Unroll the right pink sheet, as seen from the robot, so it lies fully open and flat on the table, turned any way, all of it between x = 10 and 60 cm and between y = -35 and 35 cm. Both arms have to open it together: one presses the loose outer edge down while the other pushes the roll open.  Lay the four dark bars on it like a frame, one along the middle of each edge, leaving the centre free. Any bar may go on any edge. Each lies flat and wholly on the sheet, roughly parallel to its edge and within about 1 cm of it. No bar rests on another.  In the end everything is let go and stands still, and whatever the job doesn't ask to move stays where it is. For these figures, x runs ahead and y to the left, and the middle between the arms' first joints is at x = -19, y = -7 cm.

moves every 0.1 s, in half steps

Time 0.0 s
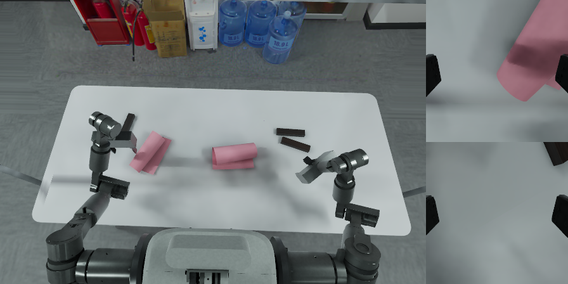C566 R612778341502596527578482560094e642765290 L395778359500600500600500502094e383756311

R485504513499490506460
R470502527500482510460 L506502501
R444506546501466517461 L506502501
R421512562502452524477e498496507
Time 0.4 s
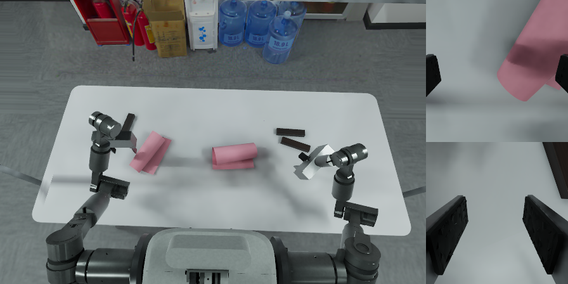C566 R603780349487596526566489574042e641765291 L395778359500600500600500502094e383756311

R409514569503448529491e493494514 L503502500
R408514571501446530500
R405514573501444530500
R403512574501444530500
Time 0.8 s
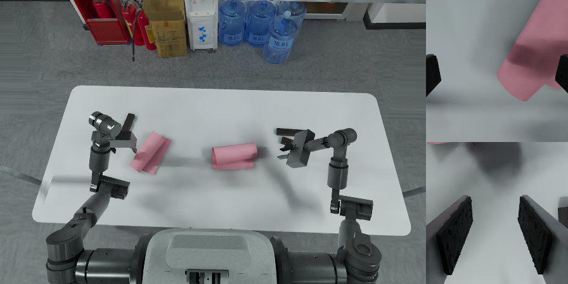C566 R583785363457589514531500595036e636764296 L395778359500600500600500502094e383756311

R406510572501446530500
R409510572501448530500
R423506561502456524500
R434502552501464520500
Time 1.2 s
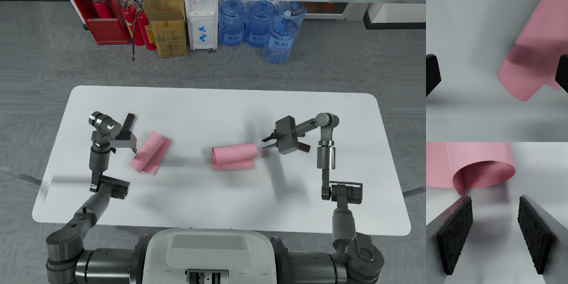C566 R565789376438578495495502600036e626757309 L395778359500600500600500502094e383756311

R456498538501474514500
R472496526502484509500
R489494515501492504500
R498494507
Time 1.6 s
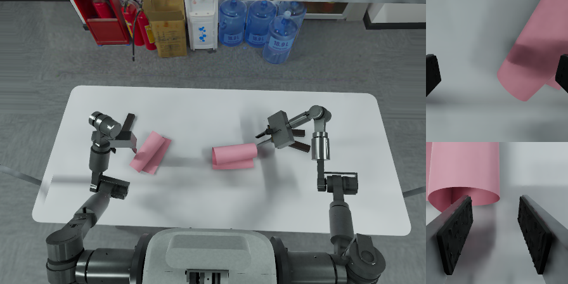C566 R559789380434574489484501599036e621751316 L395778359500600500600500502094e383756311

R504494505
R504494505
R503494503
R501496502
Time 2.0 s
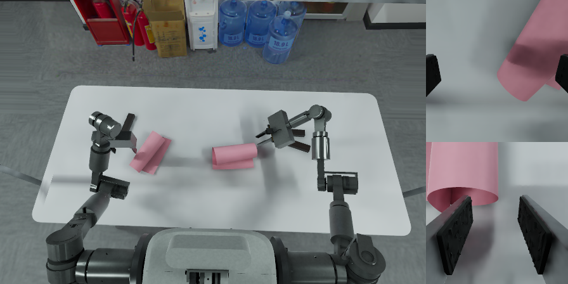C566 R559789381434574489484501599036e621751316 L395778359500600500600500502094e383756311

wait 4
R499516498
R496532498500498500500
R489536496
R483534496
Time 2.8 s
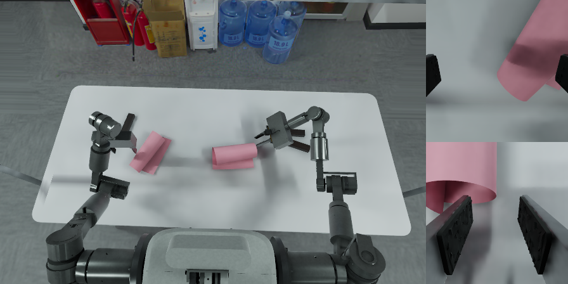C566 R558793381434574489483500599036e620752315 L395778359500600500600500502094e383756311

R478530495
R472524494
R475520495
R478518495
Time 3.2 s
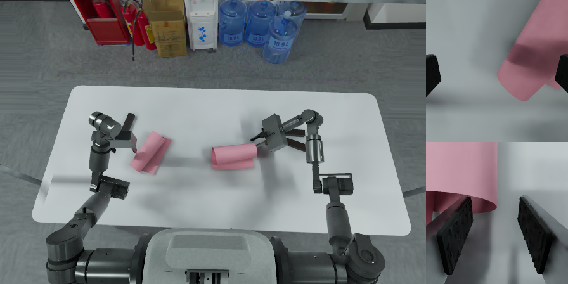C566 R553798380434574489483500599036e617754314 L395778359500600500600500502094e383756311

R487510497
R496502498
hold
hold
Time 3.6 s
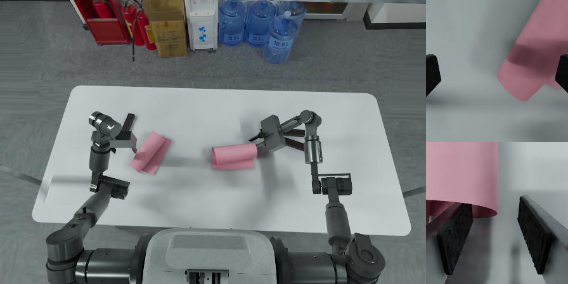C566 R552799380434574489483500599036e617754314 L395778359500600500600500502094e383756311

R500502500500498500463 L500500500500500500460
R500502500500498500463 L500500500500500500460
R500500500500500500483 L500500500500500500460
L500500500500500500460
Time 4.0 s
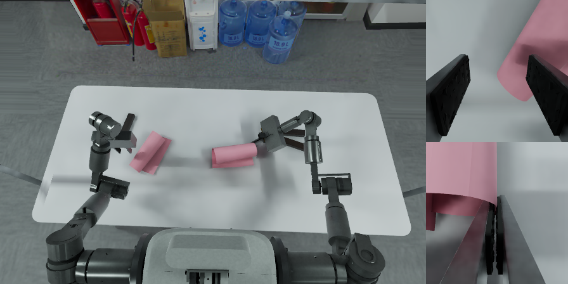C566 R552800379434574488483500598001e617754314 L395778359500600500600500502036e383756311

L500500500500500500461
L500500500500500500478
L500500500500500500495
hold
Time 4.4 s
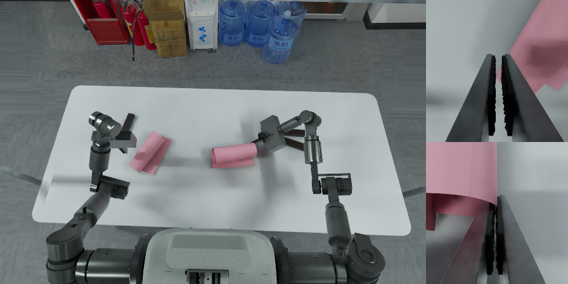C566 R552800379434574488483500598001e617754314 L395778359500600500600500502003e383756311

hold
hold
hold
R501480502 L510484500499498498500
R500458500 L520466499499494496500
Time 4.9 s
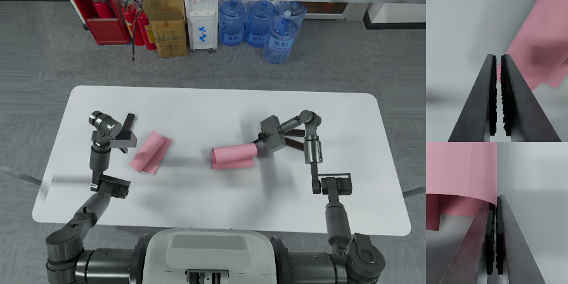C566 R552798379435575487482501598001e616755313 L396776358500600499600500503003e386756312

R489432483500508500500 L562482493499490493500
R476414468500516500500 L598506487498488491500
R455442439503534500500 L618518483497488490500e569520493
R439478413502552499500 L623522482498488488500e565520488
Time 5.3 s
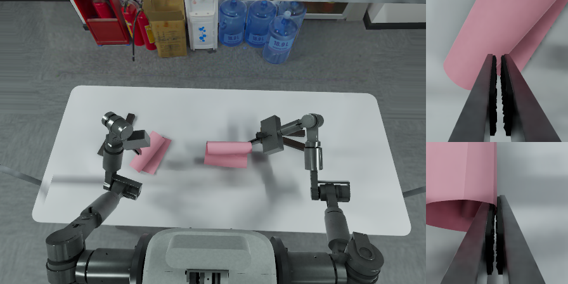C566 R544783370434575502503500600001e616762306 L416777356507600498599493513003e399758312

R434496401500554500500 L623522482500490490500
R432494405501550502500 L624522481498488491500
R455524436501532502500 L624522481497486490500
R475550466501516502500e474540428 L625522482498486488500e552514481
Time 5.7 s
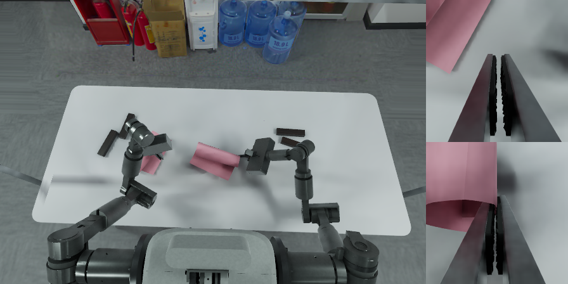C566 R533785355437574522533500594001e609777286 L443781352515599499596486523003e416762308

R496554495499508498500e490524454 L624522481498488488500e537512482
R506546513 L620524482497490490500
R511536520 L623522482497488490500
R510530515 L624522481497486490500e542506481
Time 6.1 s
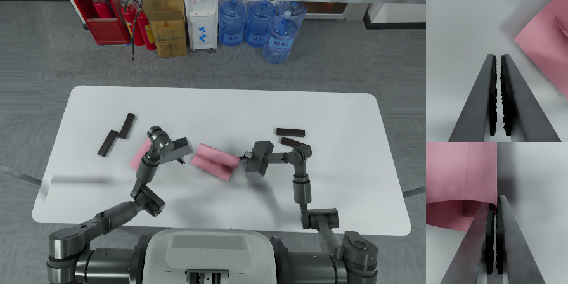C566 R534793357437574523535500594001e609780281 L469786349523597499592479533003e426764303

R506516508 L621522481497486490500e527504486
R503504503 L615522483500488490500
L601518484498490491500
L584514485498492494500e514498499
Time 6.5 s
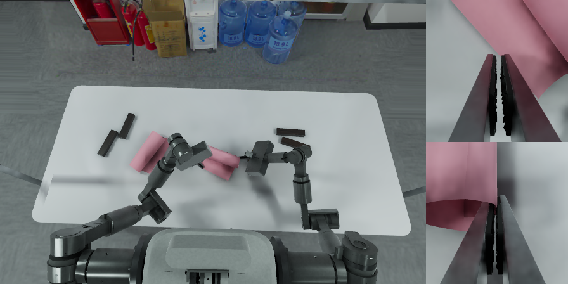C566 R534795358437574523535500594001e610780281 L492790345529596499587474542003e433764300

L558510491499494496500e489496512
L536508496500498497500
L517504499
L504500499e491500505
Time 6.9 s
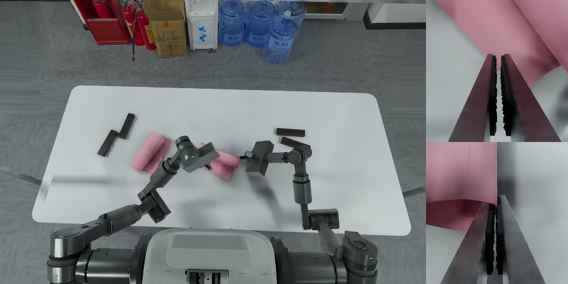C566 R534795358437574523535500594001e610780281 L499791344531595500586472543003e433764301

Le489500506
hold
hold
hold
L502520506
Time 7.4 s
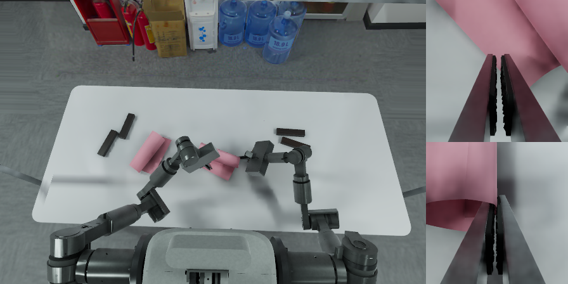C566 R534795358437574523535500594001e610780281 L499792345531595500586472544003e431764302

L505538512
L502542509e457504514
L499538506e448500519
L497534505
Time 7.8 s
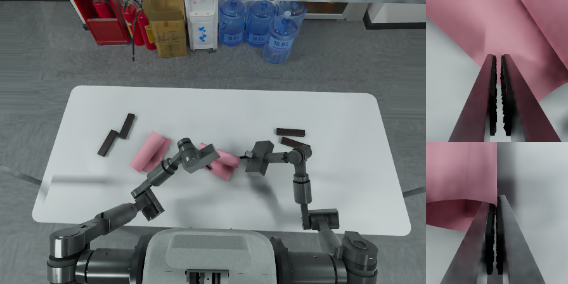C566 R534795358437574523535500594001e610780281 L499800346531595500586472544003e425764303

L498530501
L500516500e479500507
L500506500e482496510
hold
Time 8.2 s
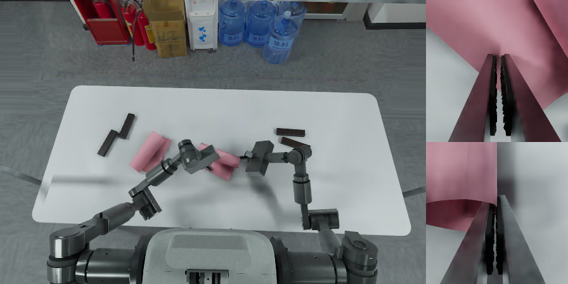C566 R534795358437574523535500594001e610780281 L499803346531595500586472544003e422765304

hold
L500502500
L500504500
L500504500
L500504500e479494512
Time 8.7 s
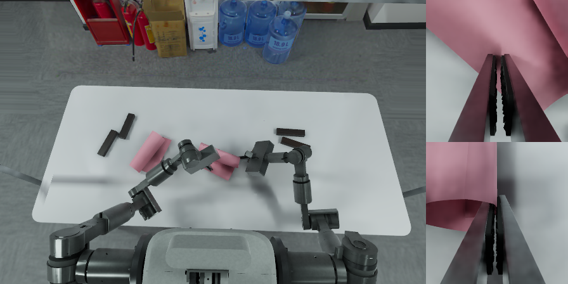C566 R534795358437574523535500594001e610780281 L499804346531595500586472544003e422765304

L500506500e476492515
L498504501
L499504498
L500504500
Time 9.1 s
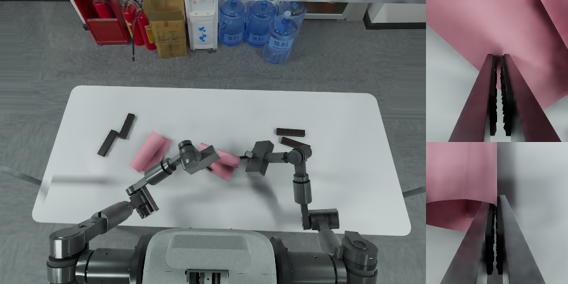C566 R534795358437574523535500594001e610780281 L499804346531595500586472544003e419764306

L500504500
L500504500
L500506500e487498506
L500504500e488496507
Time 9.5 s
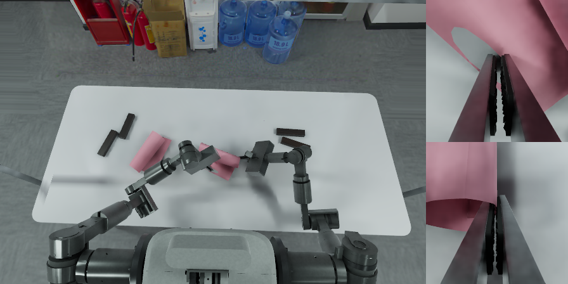C566 R534795358438575523535500594001e610780281 L500805347531595500586472543003e419763307

L500500500
L500500500
L498498501
L499496498
L499498498
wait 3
R503508513500502500526 L500504500
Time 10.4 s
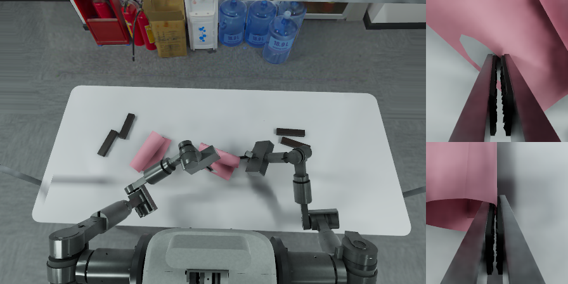C566 R534795358437574524535500594007e610780281 L500805347531595500586472544003e418763307

R504516527500504500526 L500506500
R507518533500506500512
R506518536500506500500
R513514544500506500500
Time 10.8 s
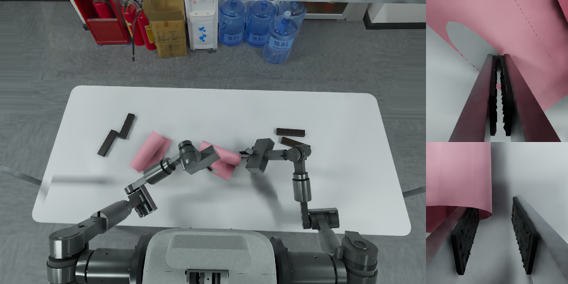C566 R536800365439575526539501592026e610779282 L499805347531595500586472544003e418763307

R518510553500506500500
R523506559500506500500
R525504562501506502500
R523502566500506500500
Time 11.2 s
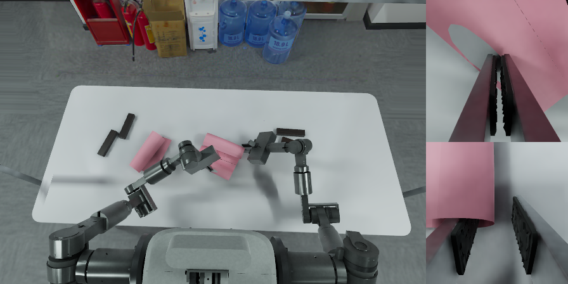C566 R540802377439574528543501590026e610776288 L500805347531595500585472544003e418763307

R523502566
R517498568499502496500
R515498568496502493500
R513498569496500493500
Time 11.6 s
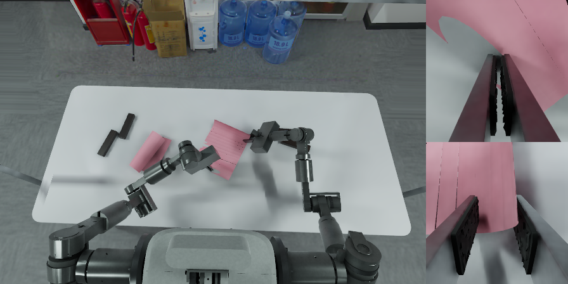C566 R546802392443577528545501589026e610769299 L500805347531595500585472544002e418763307

R512498568498500491500
R510498562499500493500
R511498558498500494500
R509504539
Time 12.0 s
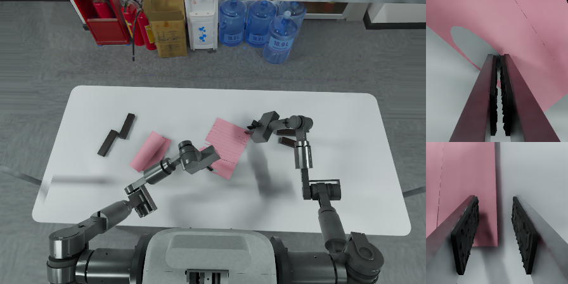C566 R548802404447580526545500589026e608760309 L500805347531595501585471544002e418763307

R505506525
R502506512
hold
hold
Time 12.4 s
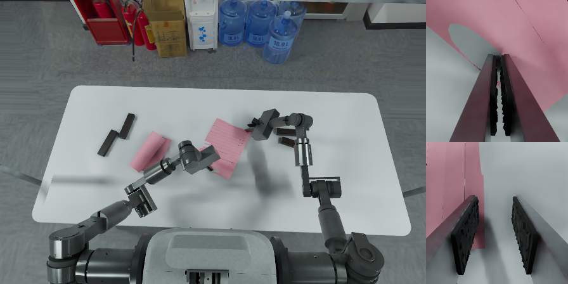C566 R548803406447580526545500589026e607758311 L500805347531595501585471544002e418763307

hold
hold
hold
R500478500499500498524
R500454500499500498524
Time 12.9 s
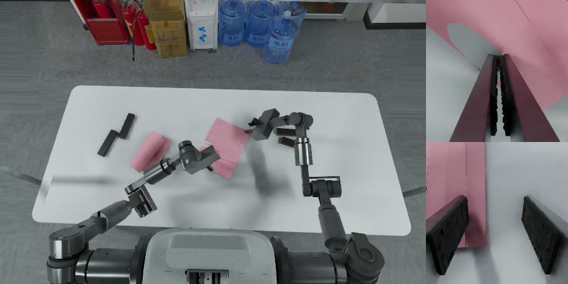C566 R549801406448581526545501589046e608757313 L500805347531595501585472544002e418763307

R530434499498494491507
R561424496496488483500
R600458496496482473500
R626498492493476467500
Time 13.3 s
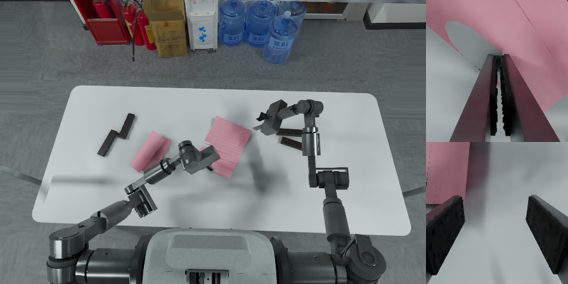C566 R562790405458589518533497594050e613747320 L500805347531595501585472544002e418763307

R637514491491476464500
R636512492491476464500
R634508493491476464500e521458522
R634510493491476464500e517464517
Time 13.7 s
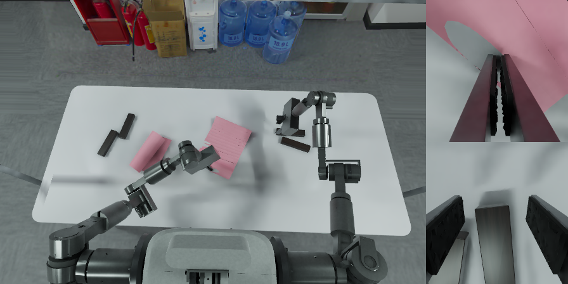C566 R591794402482598505513498599050e620738325 L500805347531595501585472544002e418763307

R611510494493480469500
R597508495494482474500
R567506497496488483500
R544502497498494488500
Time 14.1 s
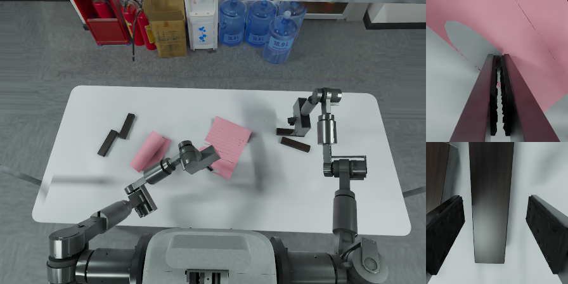C566 R609796401498600500501500600050e623734327 L500805347531595501585472544002e418763307

R522500498499496493500
R507500499e492502499
hold
hold
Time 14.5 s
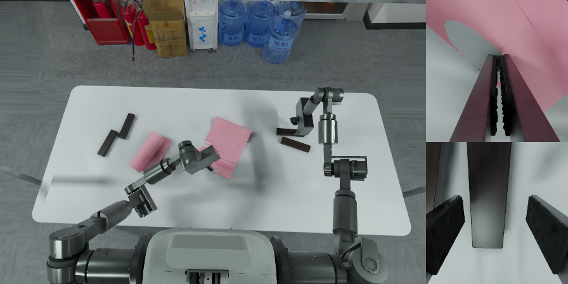C566 R612795402501600500501500600050e623734327 L500805347531595501585472544002e418763307

hold
hold
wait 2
R501512494500504500500 L500484500
R504524489500508500500 L498468501
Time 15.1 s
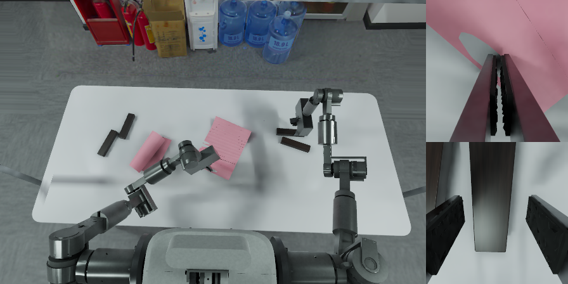C566 R612797401501600500502500600050e623735326 L499804346530595500586473544002e418763308

R504530489 L495448504
R502530496 L492432506
R502526499 L477444513
R502522499 L465458521
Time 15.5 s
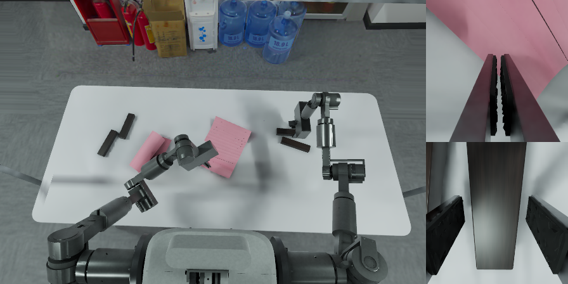C566 R612803400501600500504500600050e623738325 L496792348531595500586473544002e418758312

R500514500e485510497 L467474520e468480524
R500504500e483508498 L476484515e468484521
L488494507
L497498503
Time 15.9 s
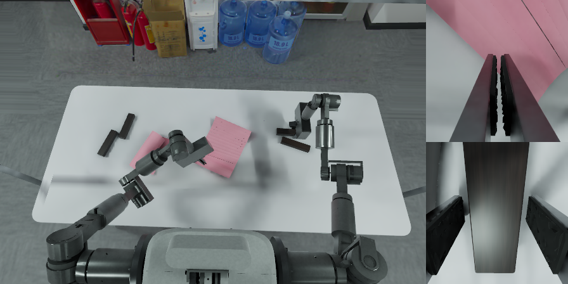C566 R613804400501600500504500600050e621739324 L491790350530595500586473544002e414756315

hold
hold
R500500500500500500472 L501500502500500500540
R500500500500500500472 L501500502500500500540
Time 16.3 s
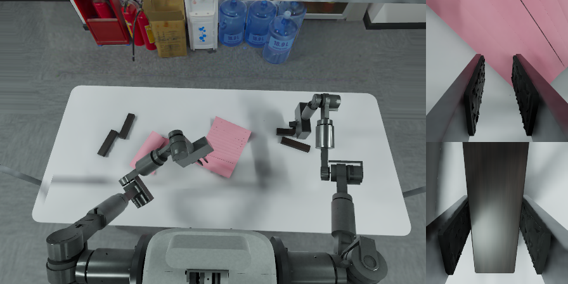C566 R613804400501600500504500600035e621739324 L491789350530595500586473544031e414756315

R500500500500500500487 L500500500500500500540
R500500500500500500487 L500500500500500500533
R500500500500500500487 L500500500500500500519
hold
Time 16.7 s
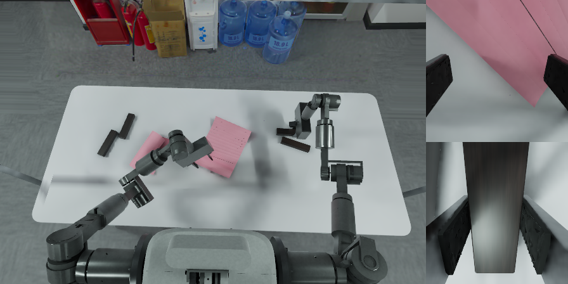C566 R613804400501600500504500600035e621739324 L491789350531595500586473544074e414756315

hold
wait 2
R499478498 L494478502503502500500
R497456500 L488458507505504503500
R457454489500484500490 L464436522511510507500
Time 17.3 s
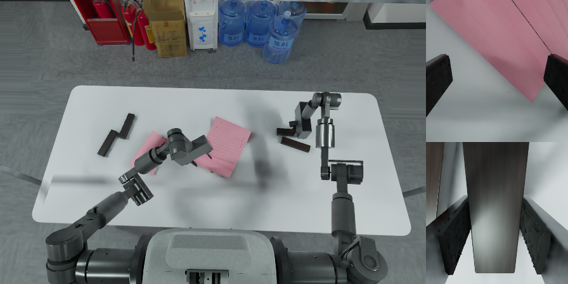C566 R611799398501600499502501600035e620739325 L489783351529596502587473540074e412753317

R418456479501468502490 L440420534516514510500
R389470469500460503490 L409452549518514509500
R381484466500456500490e432522496 L391488559518514509500
R374488466500454500490e424520495 L382506561516512510500
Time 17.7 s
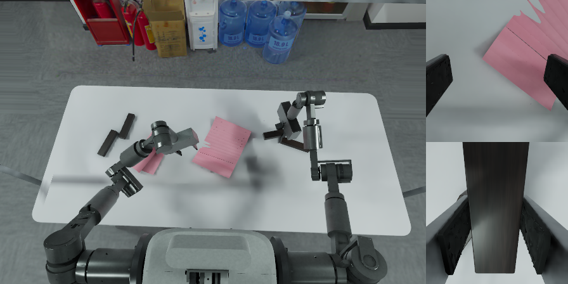C566 R588793393500600500472500596035e610741325 L469776362523597511593475527074e399746322

R373490465500454500490 L383506562516512510500
R374488464500454500490 L380506562515512509500
R374488464500454500490 L382506561515512509500
R376486465500454500490 L382508561516512510500
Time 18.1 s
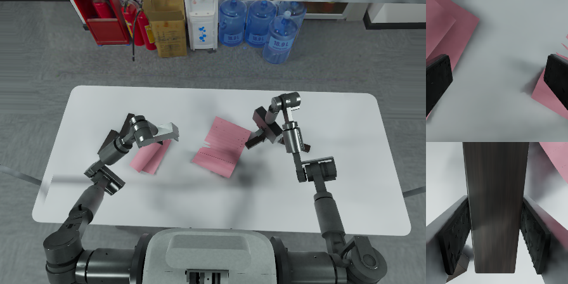C566 R562791385500600500441500581035e596743324 L445777375518596520597479514074e379743321

R374486464500454500490 L382508561516512510500
R376488465500454500490 L382506561515512509500
R377490467500454500490e414486490 L380506562515512509500e426492470
R406516474500458500490e432500483 L382506561516512510500e432494468
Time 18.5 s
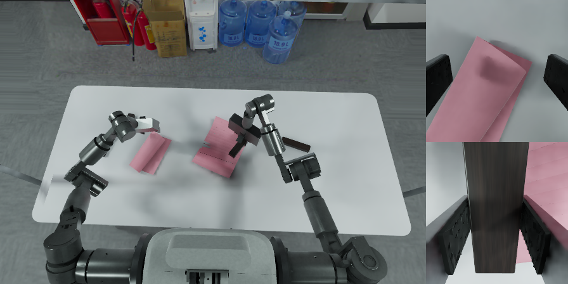C566 R536789378500600500417500555035e581741323 L421778388515594530599484502074e362740316

R432544481500464500490 L383508560516512510500
R465546490500476500490 L382508561515512509500
R485536494500486500490 L381508559515512509500
R493518498500494500490 L386518557516512510500
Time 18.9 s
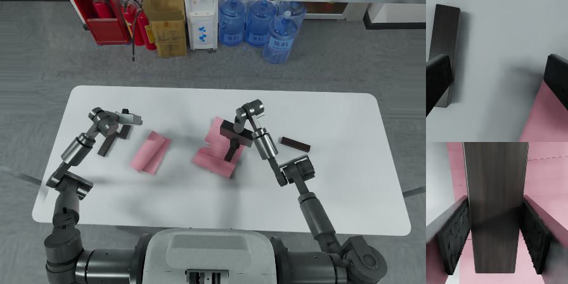C566 R531797377501600501409500542035e577743320 L396779401512591540599492490074e349737309

R497504500 L392532555518512509500
L424556537514512507500
L452572521511508507500e492538462
Re489504493 L476560509507506505500e503538472
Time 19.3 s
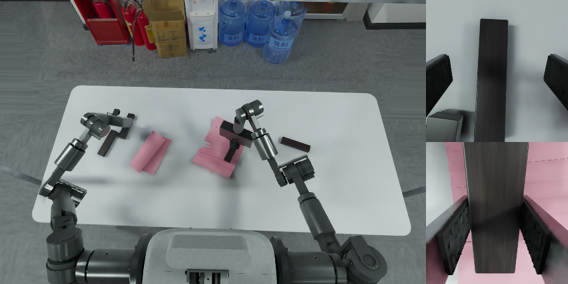C566 R530797377501600501409500542035e576743320 L382791408510588547598498482074e344740302

Re488504492 L488542505505504503500
L496520501
L499508498
hold
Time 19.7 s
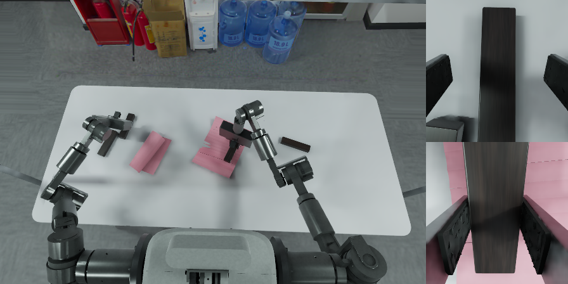C566 R530797376500600501409500541035e575744319 L381795409510587549598500481074e344743299

hold
hold
hold
hold
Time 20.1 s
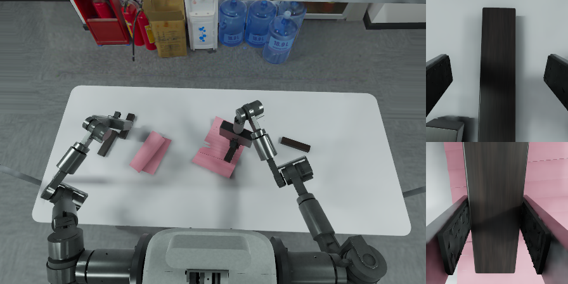C566 R530797377501600501409500542035e575744319 L381795409510587549598500480074e344744299

R512508495 L500512500500502500500
R522518489 L499526498500504500500
R524522488 L497530497
R521522491 L499528498
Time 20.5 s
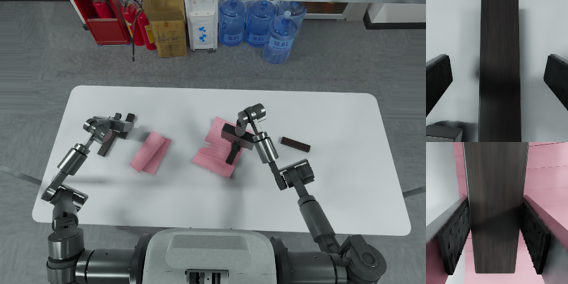C566 R533800374500600500409500541035e577747317 L380799409511587549598500479074e344745298

R512520495 L500526500
R504518499 L502524499
R503508500 L500514497
R502502499 L500504500
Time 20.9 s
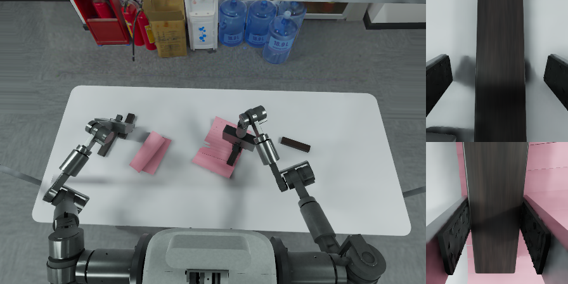C566 R534803374500600501409500541035e578749316 L380803409511587549598500479074e345746297

hold
hold
hold
hold
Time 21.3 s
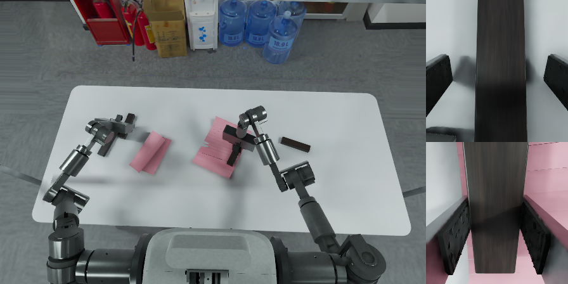C566 R534803374500600500409500541035e578749316 L380803409511587549598500479074e345746297

R501500502500500500540 L500500500500500500460
R500500500500500500540 L500500500500500500460
R498500501500500500524 L500500500500500500466
L500500500500500500483
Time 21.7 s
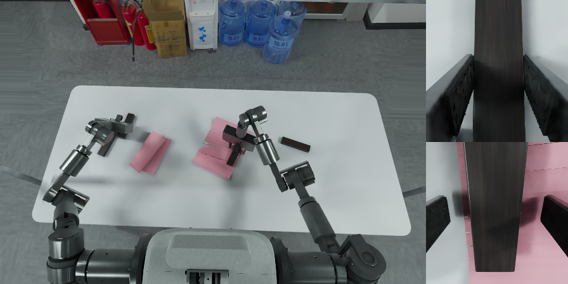C566 R534803374500600500409500541075e578749316 L380803409511587549598500479035e345746297

L500500500500500500488
L500500500500500500488
L500500500500500500488
R500478500 L502478499
R502456499 L502456499
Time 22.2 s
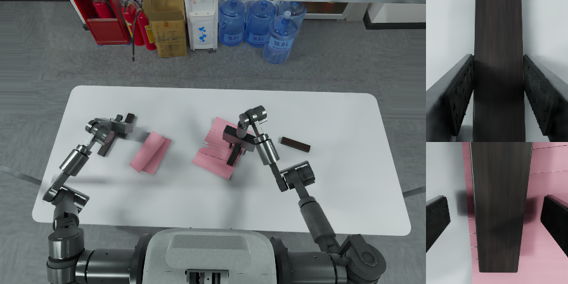C566 R534801373501600500409501541075e580749317 L381801408511587548598500478035e344745298

R538452505496520508500 L514418499500502500490
R573456510494540515500 L523388497500504500490
R607478513491556520500 L532374497
R622498513489566525500 L533372496500504500490
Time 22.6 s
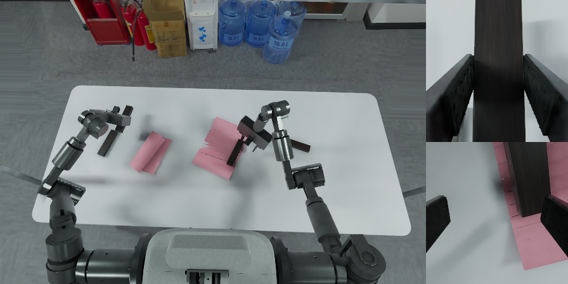C566 R550793376487599497427492568075e590750317 L386778407512587548597500476035e344737304

R631506514489568525500 L558388491500508500490
R629504513489568525500 L578404488502508499490e537476548
R629504513488568526500 L604464482502506499490e557512538
R628504514488568526500 L620512479500504500490
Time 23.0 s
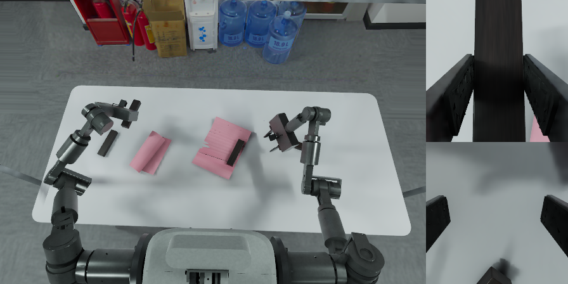C566 R577794379468595500472491596075e608756312 L404764404514587548596500472035e351734313

R628504514489568525500 L627538475500506500490
R626504515491566523500 L626540477500506500490
R608504512491556520500 L625542475500506500490
R590502509491546518500 L625540475500506500490
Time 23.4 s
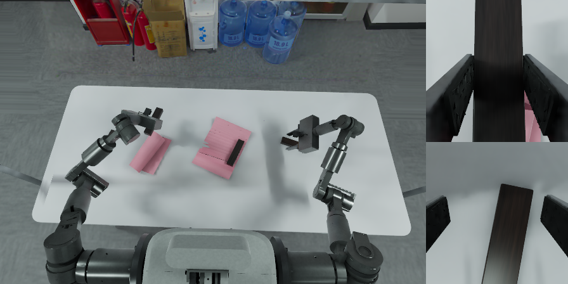C566 R601794382455589511518497598075e621759307 L430773399516587547595500468035e367742317

R562502506495532512500 L625542475500506500490
R541502505496522508500 L626540477e595542505
R520500502498512504500 L625542475500506500490e601542500
R506500501 L625542475500506500490
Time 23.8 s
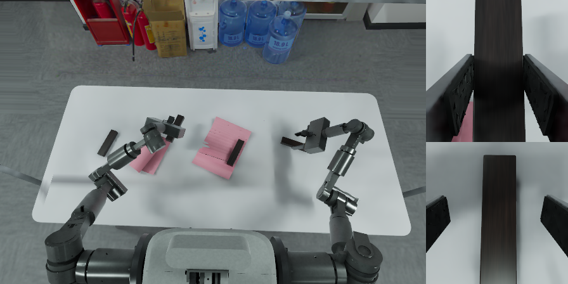C566 R608794383453587515532500595075e624760305 L456782394517587546594500465035e387750318

L625540475500506500490
L626540474
L625540475500504500490e612534475
L623538476500506500490e614532468
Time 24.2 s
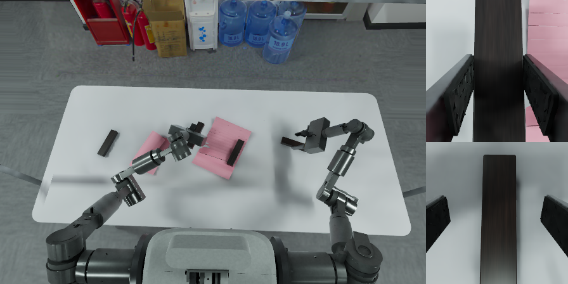C566 R608794383453587516532500595075e624760305 L482791389518587546592500462035e407755316

L609534478
L591528482500504497490
L562518488
L541512493e541506484
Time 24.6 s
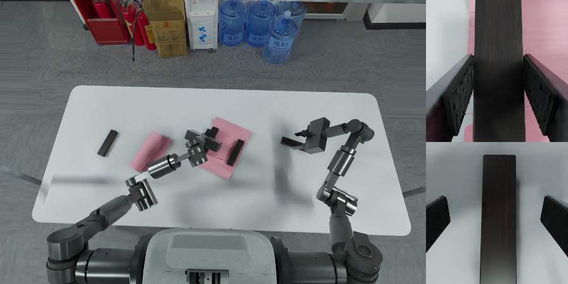C566 R608794383453587516532500595075e624760305 L499796386520587545591500460035e420757313

L520506496e525506487
L507502496
hold
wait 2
R506512501 L488508505
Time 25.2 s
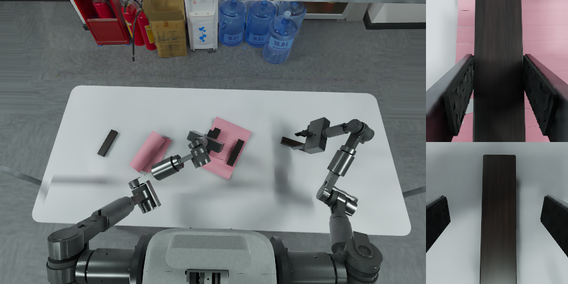C566 R609794383453587516532500595075e624760305 L500797386521587545591499460035e423758311

R511526501500502500500 L478516511500502500490
R510530500 L475520513
R504528499 L478520511
R502526499 L487520506
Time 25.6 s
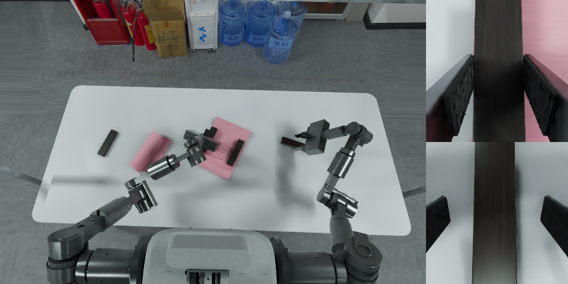C566 R610800383453587516533500594075e625761303 L496801388521587546591500459035e419759311

R500524500 L494518502e504512486
R500514500 L499510498e508510488
R500504500
hold
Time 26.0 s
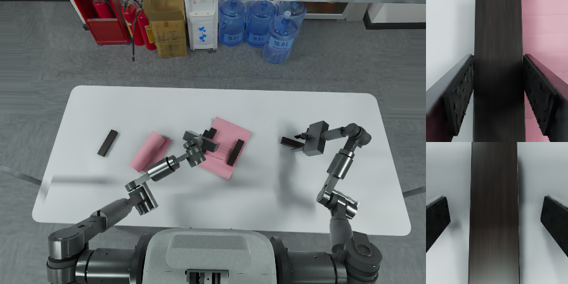C566 R610802383453587516533500594075e625762302 L495803388521587545591499459035e419761309

hold
R500500500500500500460 L500500500500500500540
R499500498500500500460 L500500500500500500540
R500500500500500500466 L500500500500500500524
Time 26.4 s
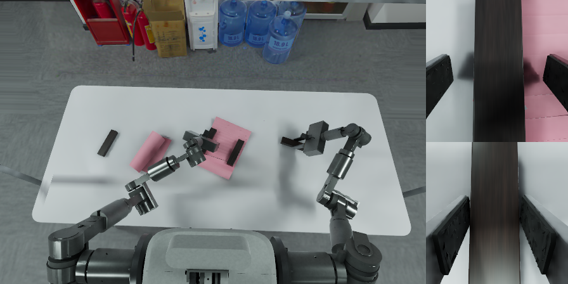C566 R610802383453587516533500594037e625762302 L495803388521587545591499459074e419761309

R500500500500500500482
R500500500500500500487
R500500500500500500487
R500500500500500500487
R500476500 L500476500
R497452500 L498452501
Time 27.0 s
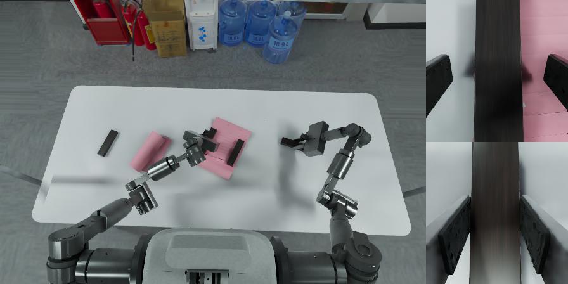C566 R610800382453587515533501594035e624762303 L495800388521587545591500459074e419760310

R477420503500502500490 L486414501
R458396509 L476386499
R415434516502502499490 L435406499500498500500
R377480521502504499490 L398434499
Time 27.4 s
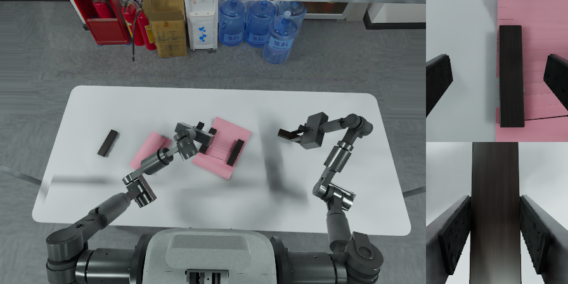C566 R598784386454587518536500593035e618757309 L486780387521587545591499459074e415755315

R360502519 L372472496500496503500
R362506518501502502490 L367494496
R362508518 L361508495500496500500
R362508518500502500490e426498501 L361506495
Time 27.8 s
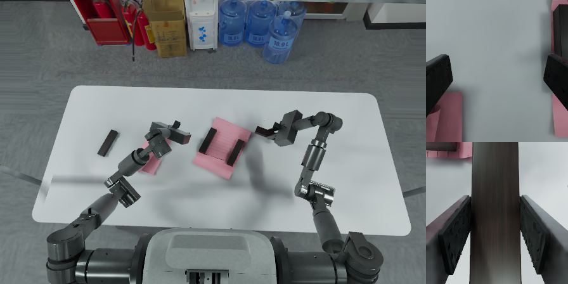C566 R570786389454587519538500592035e599759310 L458778387520586546592500461074e395758313

R363506519e429494502 L363506494
R363508519500502500490 L363506494498496501500
R363506519 L363504494
R363506517500502500490 L363504494
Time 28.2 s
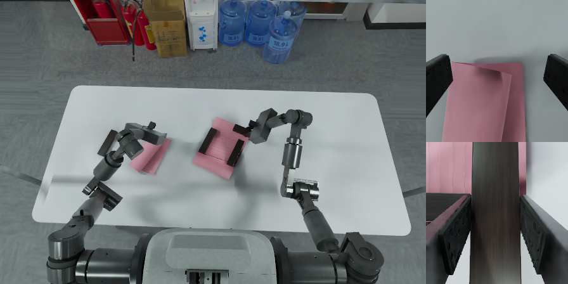C566 R541789393454587519540501592035e584757310 L429779385519587546593500463074e373758305

R381502515 L361504495500496500500
R398502514501502502490 L363504494
R429502512e478486505 L363504494
R453500505e494490508 L363504494500496500500e425490443
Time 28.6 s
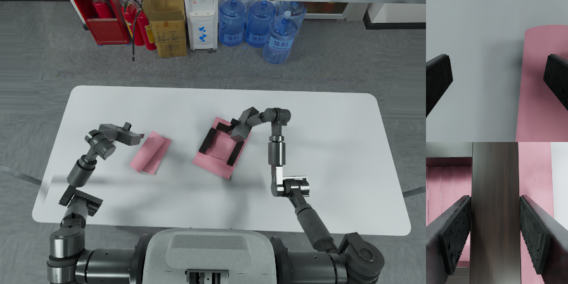C566 R522790395454587520541501591035e574753310 L400779384518587547593500465074e353756294

R480498504 L363504494e435490442
R494498502 L364504492
L366514494500496500500
L370524493
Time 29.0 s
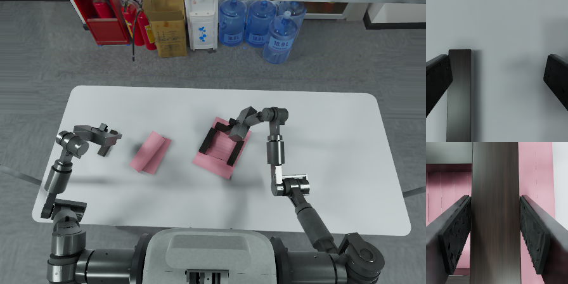C566 R520790396455587520541500591035e574752311 L372781383517586547594500466074e340753283

L408552492498496501500
L444574495
Re514502504 L473564496
Re517502504 L485544497e514524483
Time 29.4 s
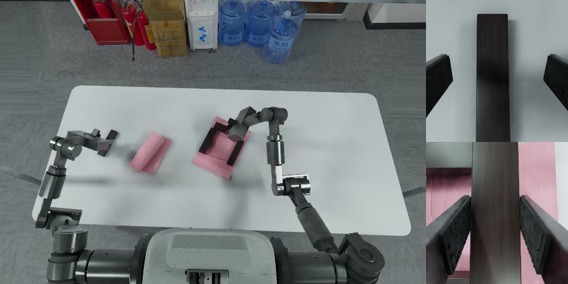C566 R519789396454587520541501591035e575752311 L361793382516587547595500467074e337755275

L494520499e514516491
L499508498
hold
hold
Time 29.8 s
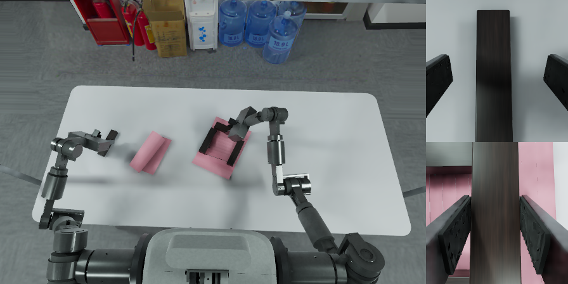C566 R520789396454587520541500591035e576752312 L360795382517587547595499468074e339757274

hold
hold
hold
hold
R508506516 L496512498500498500500
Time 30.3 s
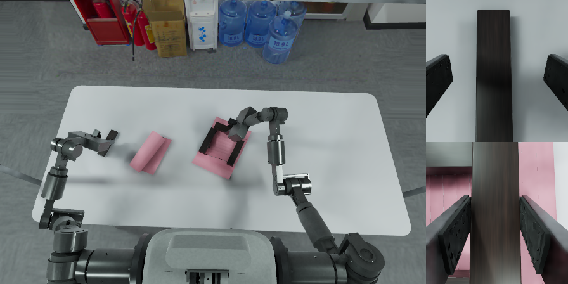C566 R520790396454587520541501591035e576752312 L360795382516587547595500468074e339757274

R516510536500502500490 L490524498
R522528546 L493530498
R523544551 L497530500
R518544534 L500526500
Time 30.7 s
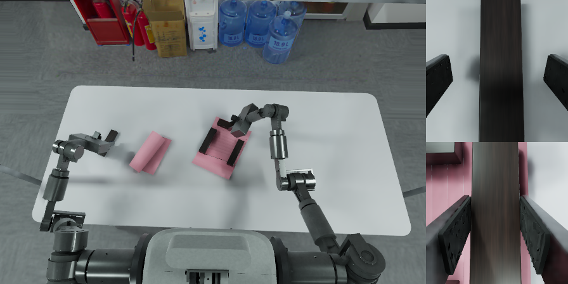C566 R524797405455587520542501591035e579749316 L359801382516587547595500468074e340759272

R508538519 L500524500
R502530506 L502514499
R501522502 L502504499
R500510500
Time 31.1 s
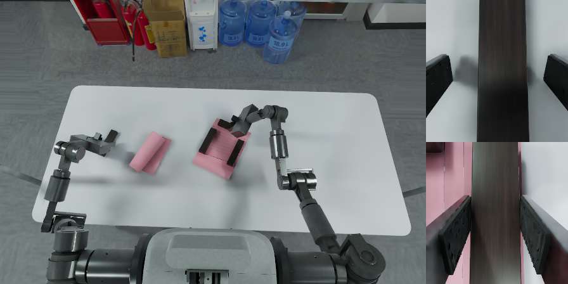C566 R525802407455587521542500591035e580748316 L359803382516587547595500469074e341760271

hold
hold
hold
R500502500500500500530 L499500498500500500460
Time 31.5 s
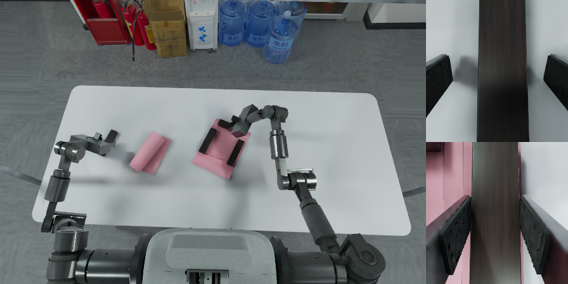C566 R525802407455587521542500591042e580748316 L359803382516587547595500469065e341760271

R500500500500502500530 L500500500500500500460
R500500500500500500516 L500500500500500500466
L500500500500500500483
L500500500500500500488
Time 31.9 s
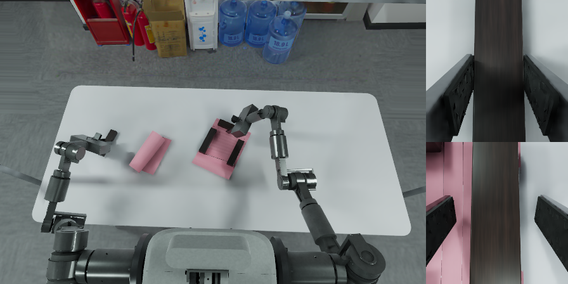C566 R524802407455587521542500591064e580748316 L359803382516587547595500469035e341760271

L500500500502500499488
L500500500500500500488
R500478500 L500478500
R502454499 L503454500
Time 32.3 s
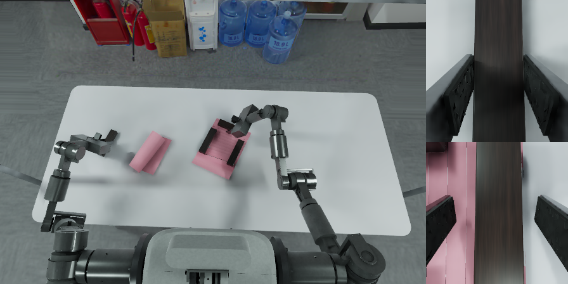C566 R525800407455587520542501591064e581748317 L359801382516587546595500468035e340758272

R542444494 L513416500502514499490
R582442487 L526388497502528499490
R613458483 L553388492503538500490
R624474478 L579404486500542500490
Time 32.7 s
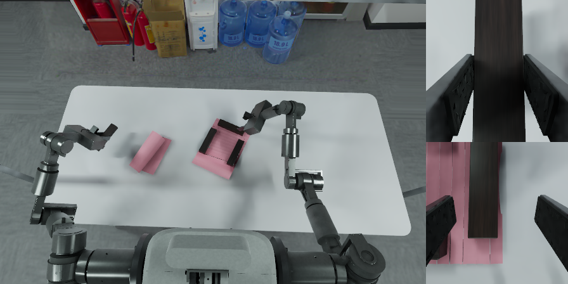C566 R542788404454586521542500591064e589750317 L368780380526587542586500448035e335749279

R632480477 L607448482500540500490e517486549
R632478477 L624484481503538500490e536512540
R630478479 L634504478500538500490
R630478479 L632504477500538500490
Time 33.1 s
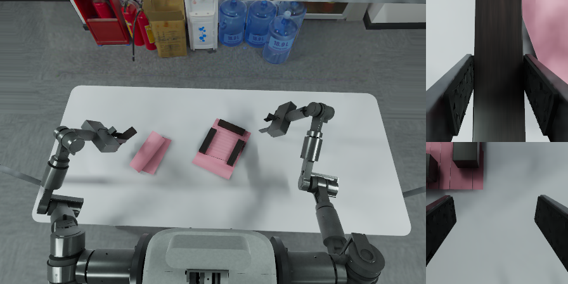C566 R570783400454586521542500591064e605753316 L393777376536587533568500426035e340749289

R614480481 L633504479500536497490
R595482484 L632504477499536498490
R565488488 L633504476500536500490
R545492494 L634504478502536499490e573516551
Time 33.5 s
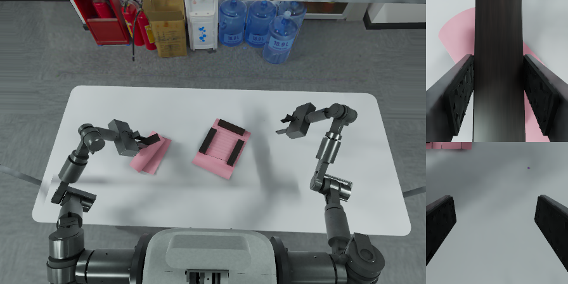C566 R588780397455587521542500591064e616752315 L422778370545587522545499411035e352751299

R522496498 L633504476502538499490e580514550
R504500499 L634504478500538500490
R500500500 L633504479500536500490
L632502477502536499490
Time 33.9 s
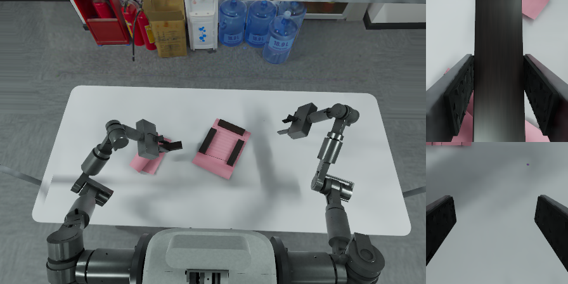C566 R589780396455587521542500591064e617752315 L449780365548587509518499402035e369752309

L633504476502536499490
L633504476499536498490
L634502478499536498490
L634502478500536500490
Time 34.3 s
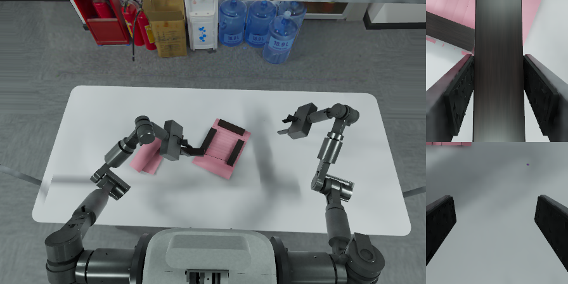C566 R589780396455587521542500591064e617752315 L477781361549587495492499400035e388749318

L633502476502536499490
L630502476502536499490
L601526481499534498490
L574548486499530498490
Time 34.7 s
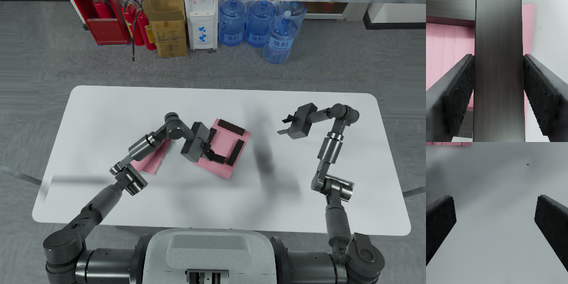C566 R589780396455587521542500591064e617752315 L501785356547587483466500406035e407744324

L539548491500518500490
L519536495500512500490
L509518498
L504504499
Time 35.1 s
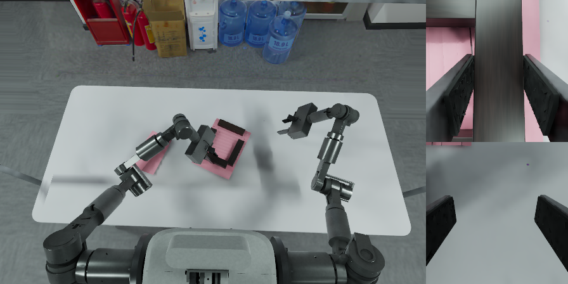C566 R589780396454587521542500591064e617752315 L504792356544587479458499409035e411745324

hold
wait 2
L493514485
L486530470
L485544469
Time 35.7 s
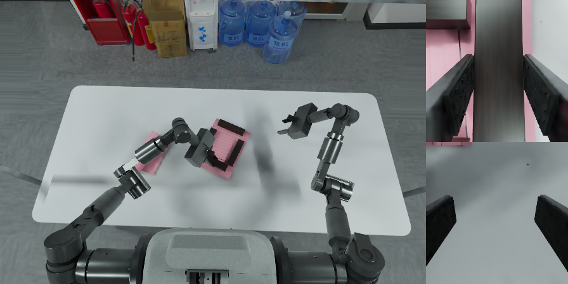C566 R589780396454587521542500591064e617752315 L503796351545587479458500409035e410748321

L487546475
L493536485
L498526494
L500512500
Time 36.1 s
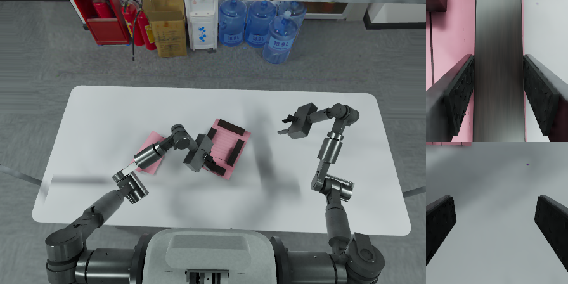C566 R589780396454587521542500591064e617752315 L501802349545587479458499409035e407753318

hold
hold
hold
L500500500500502500531
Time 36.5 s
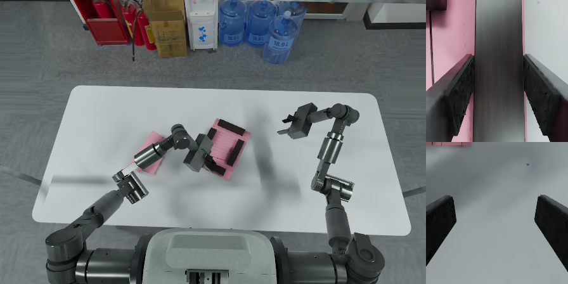C566 R589780396454587521542500591064e617752315 L501803349545587479458499409042e407752318

L500500500500502500531
L500478500500500500516
L498454501
L460442512
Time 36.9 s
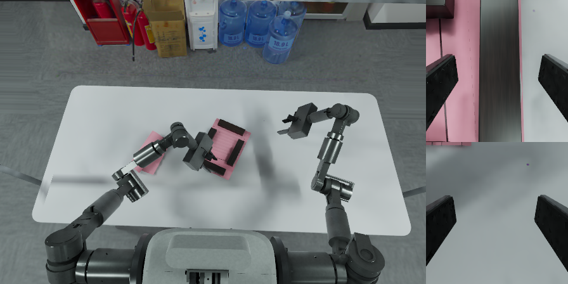C566 R589780396454587521542500591064e617752315 L500797349545587479458500409065e405750320

L420440522
L389456532
L377470534
L373476535e422488497
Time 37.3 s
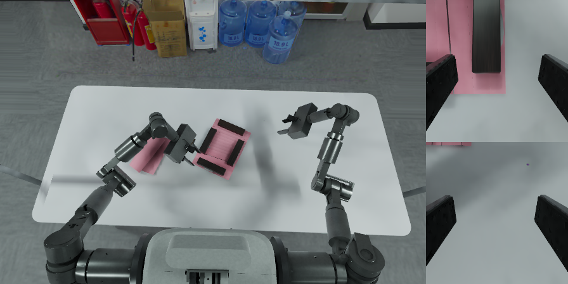C566 R589780396454587521542500591064e617752315 L477788355545587479458500409065e390746321

L373474535e427486496
L375474533
L376472535
L392476529
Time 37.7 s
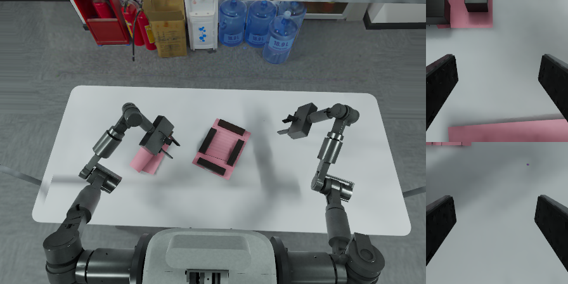C566 R589780396454587521542500591064e617752315 L452782362545587479458500409065e376742320

L407480525
L436486516
L460490512
L479496507
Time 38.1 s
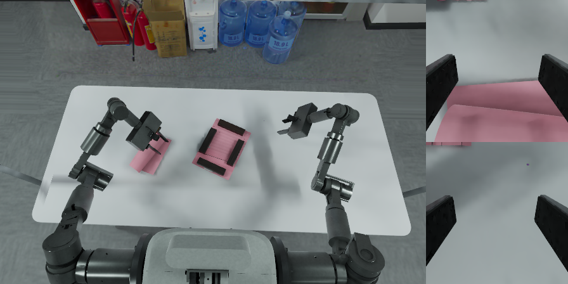C566 R589780396454587521542500591064e617752315 L439780366545587479458500409065e368738320

L494498502
hold
hold
hold
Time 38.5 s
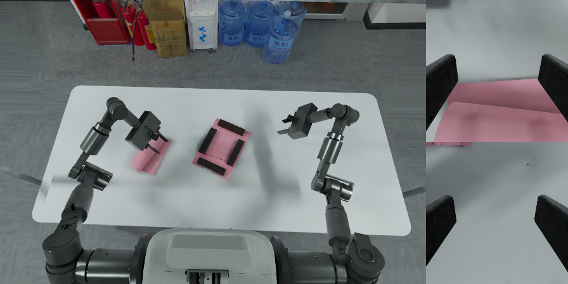C566 R589780396454587521542500591064e617752315 L439780366545587479458500409065e368738320

hold
hold
hold
hold
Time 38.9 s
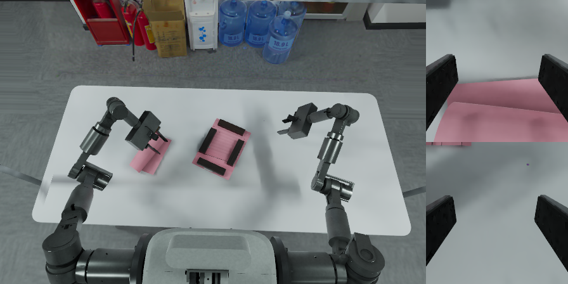C566 R589780396454587521542500591064e617752315 L439780366545587479458500409065e368738320

hold
hold
hold
hold
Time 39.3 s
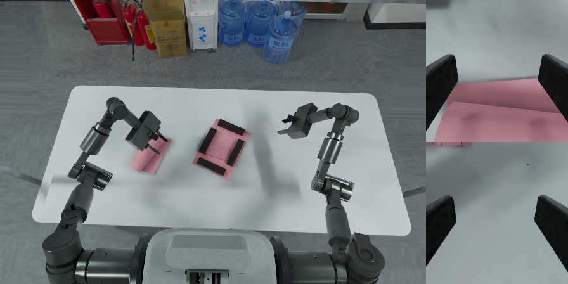C566 R589780396454587521542500591064e617752315 L439780366545587479458500409065e368738320

done
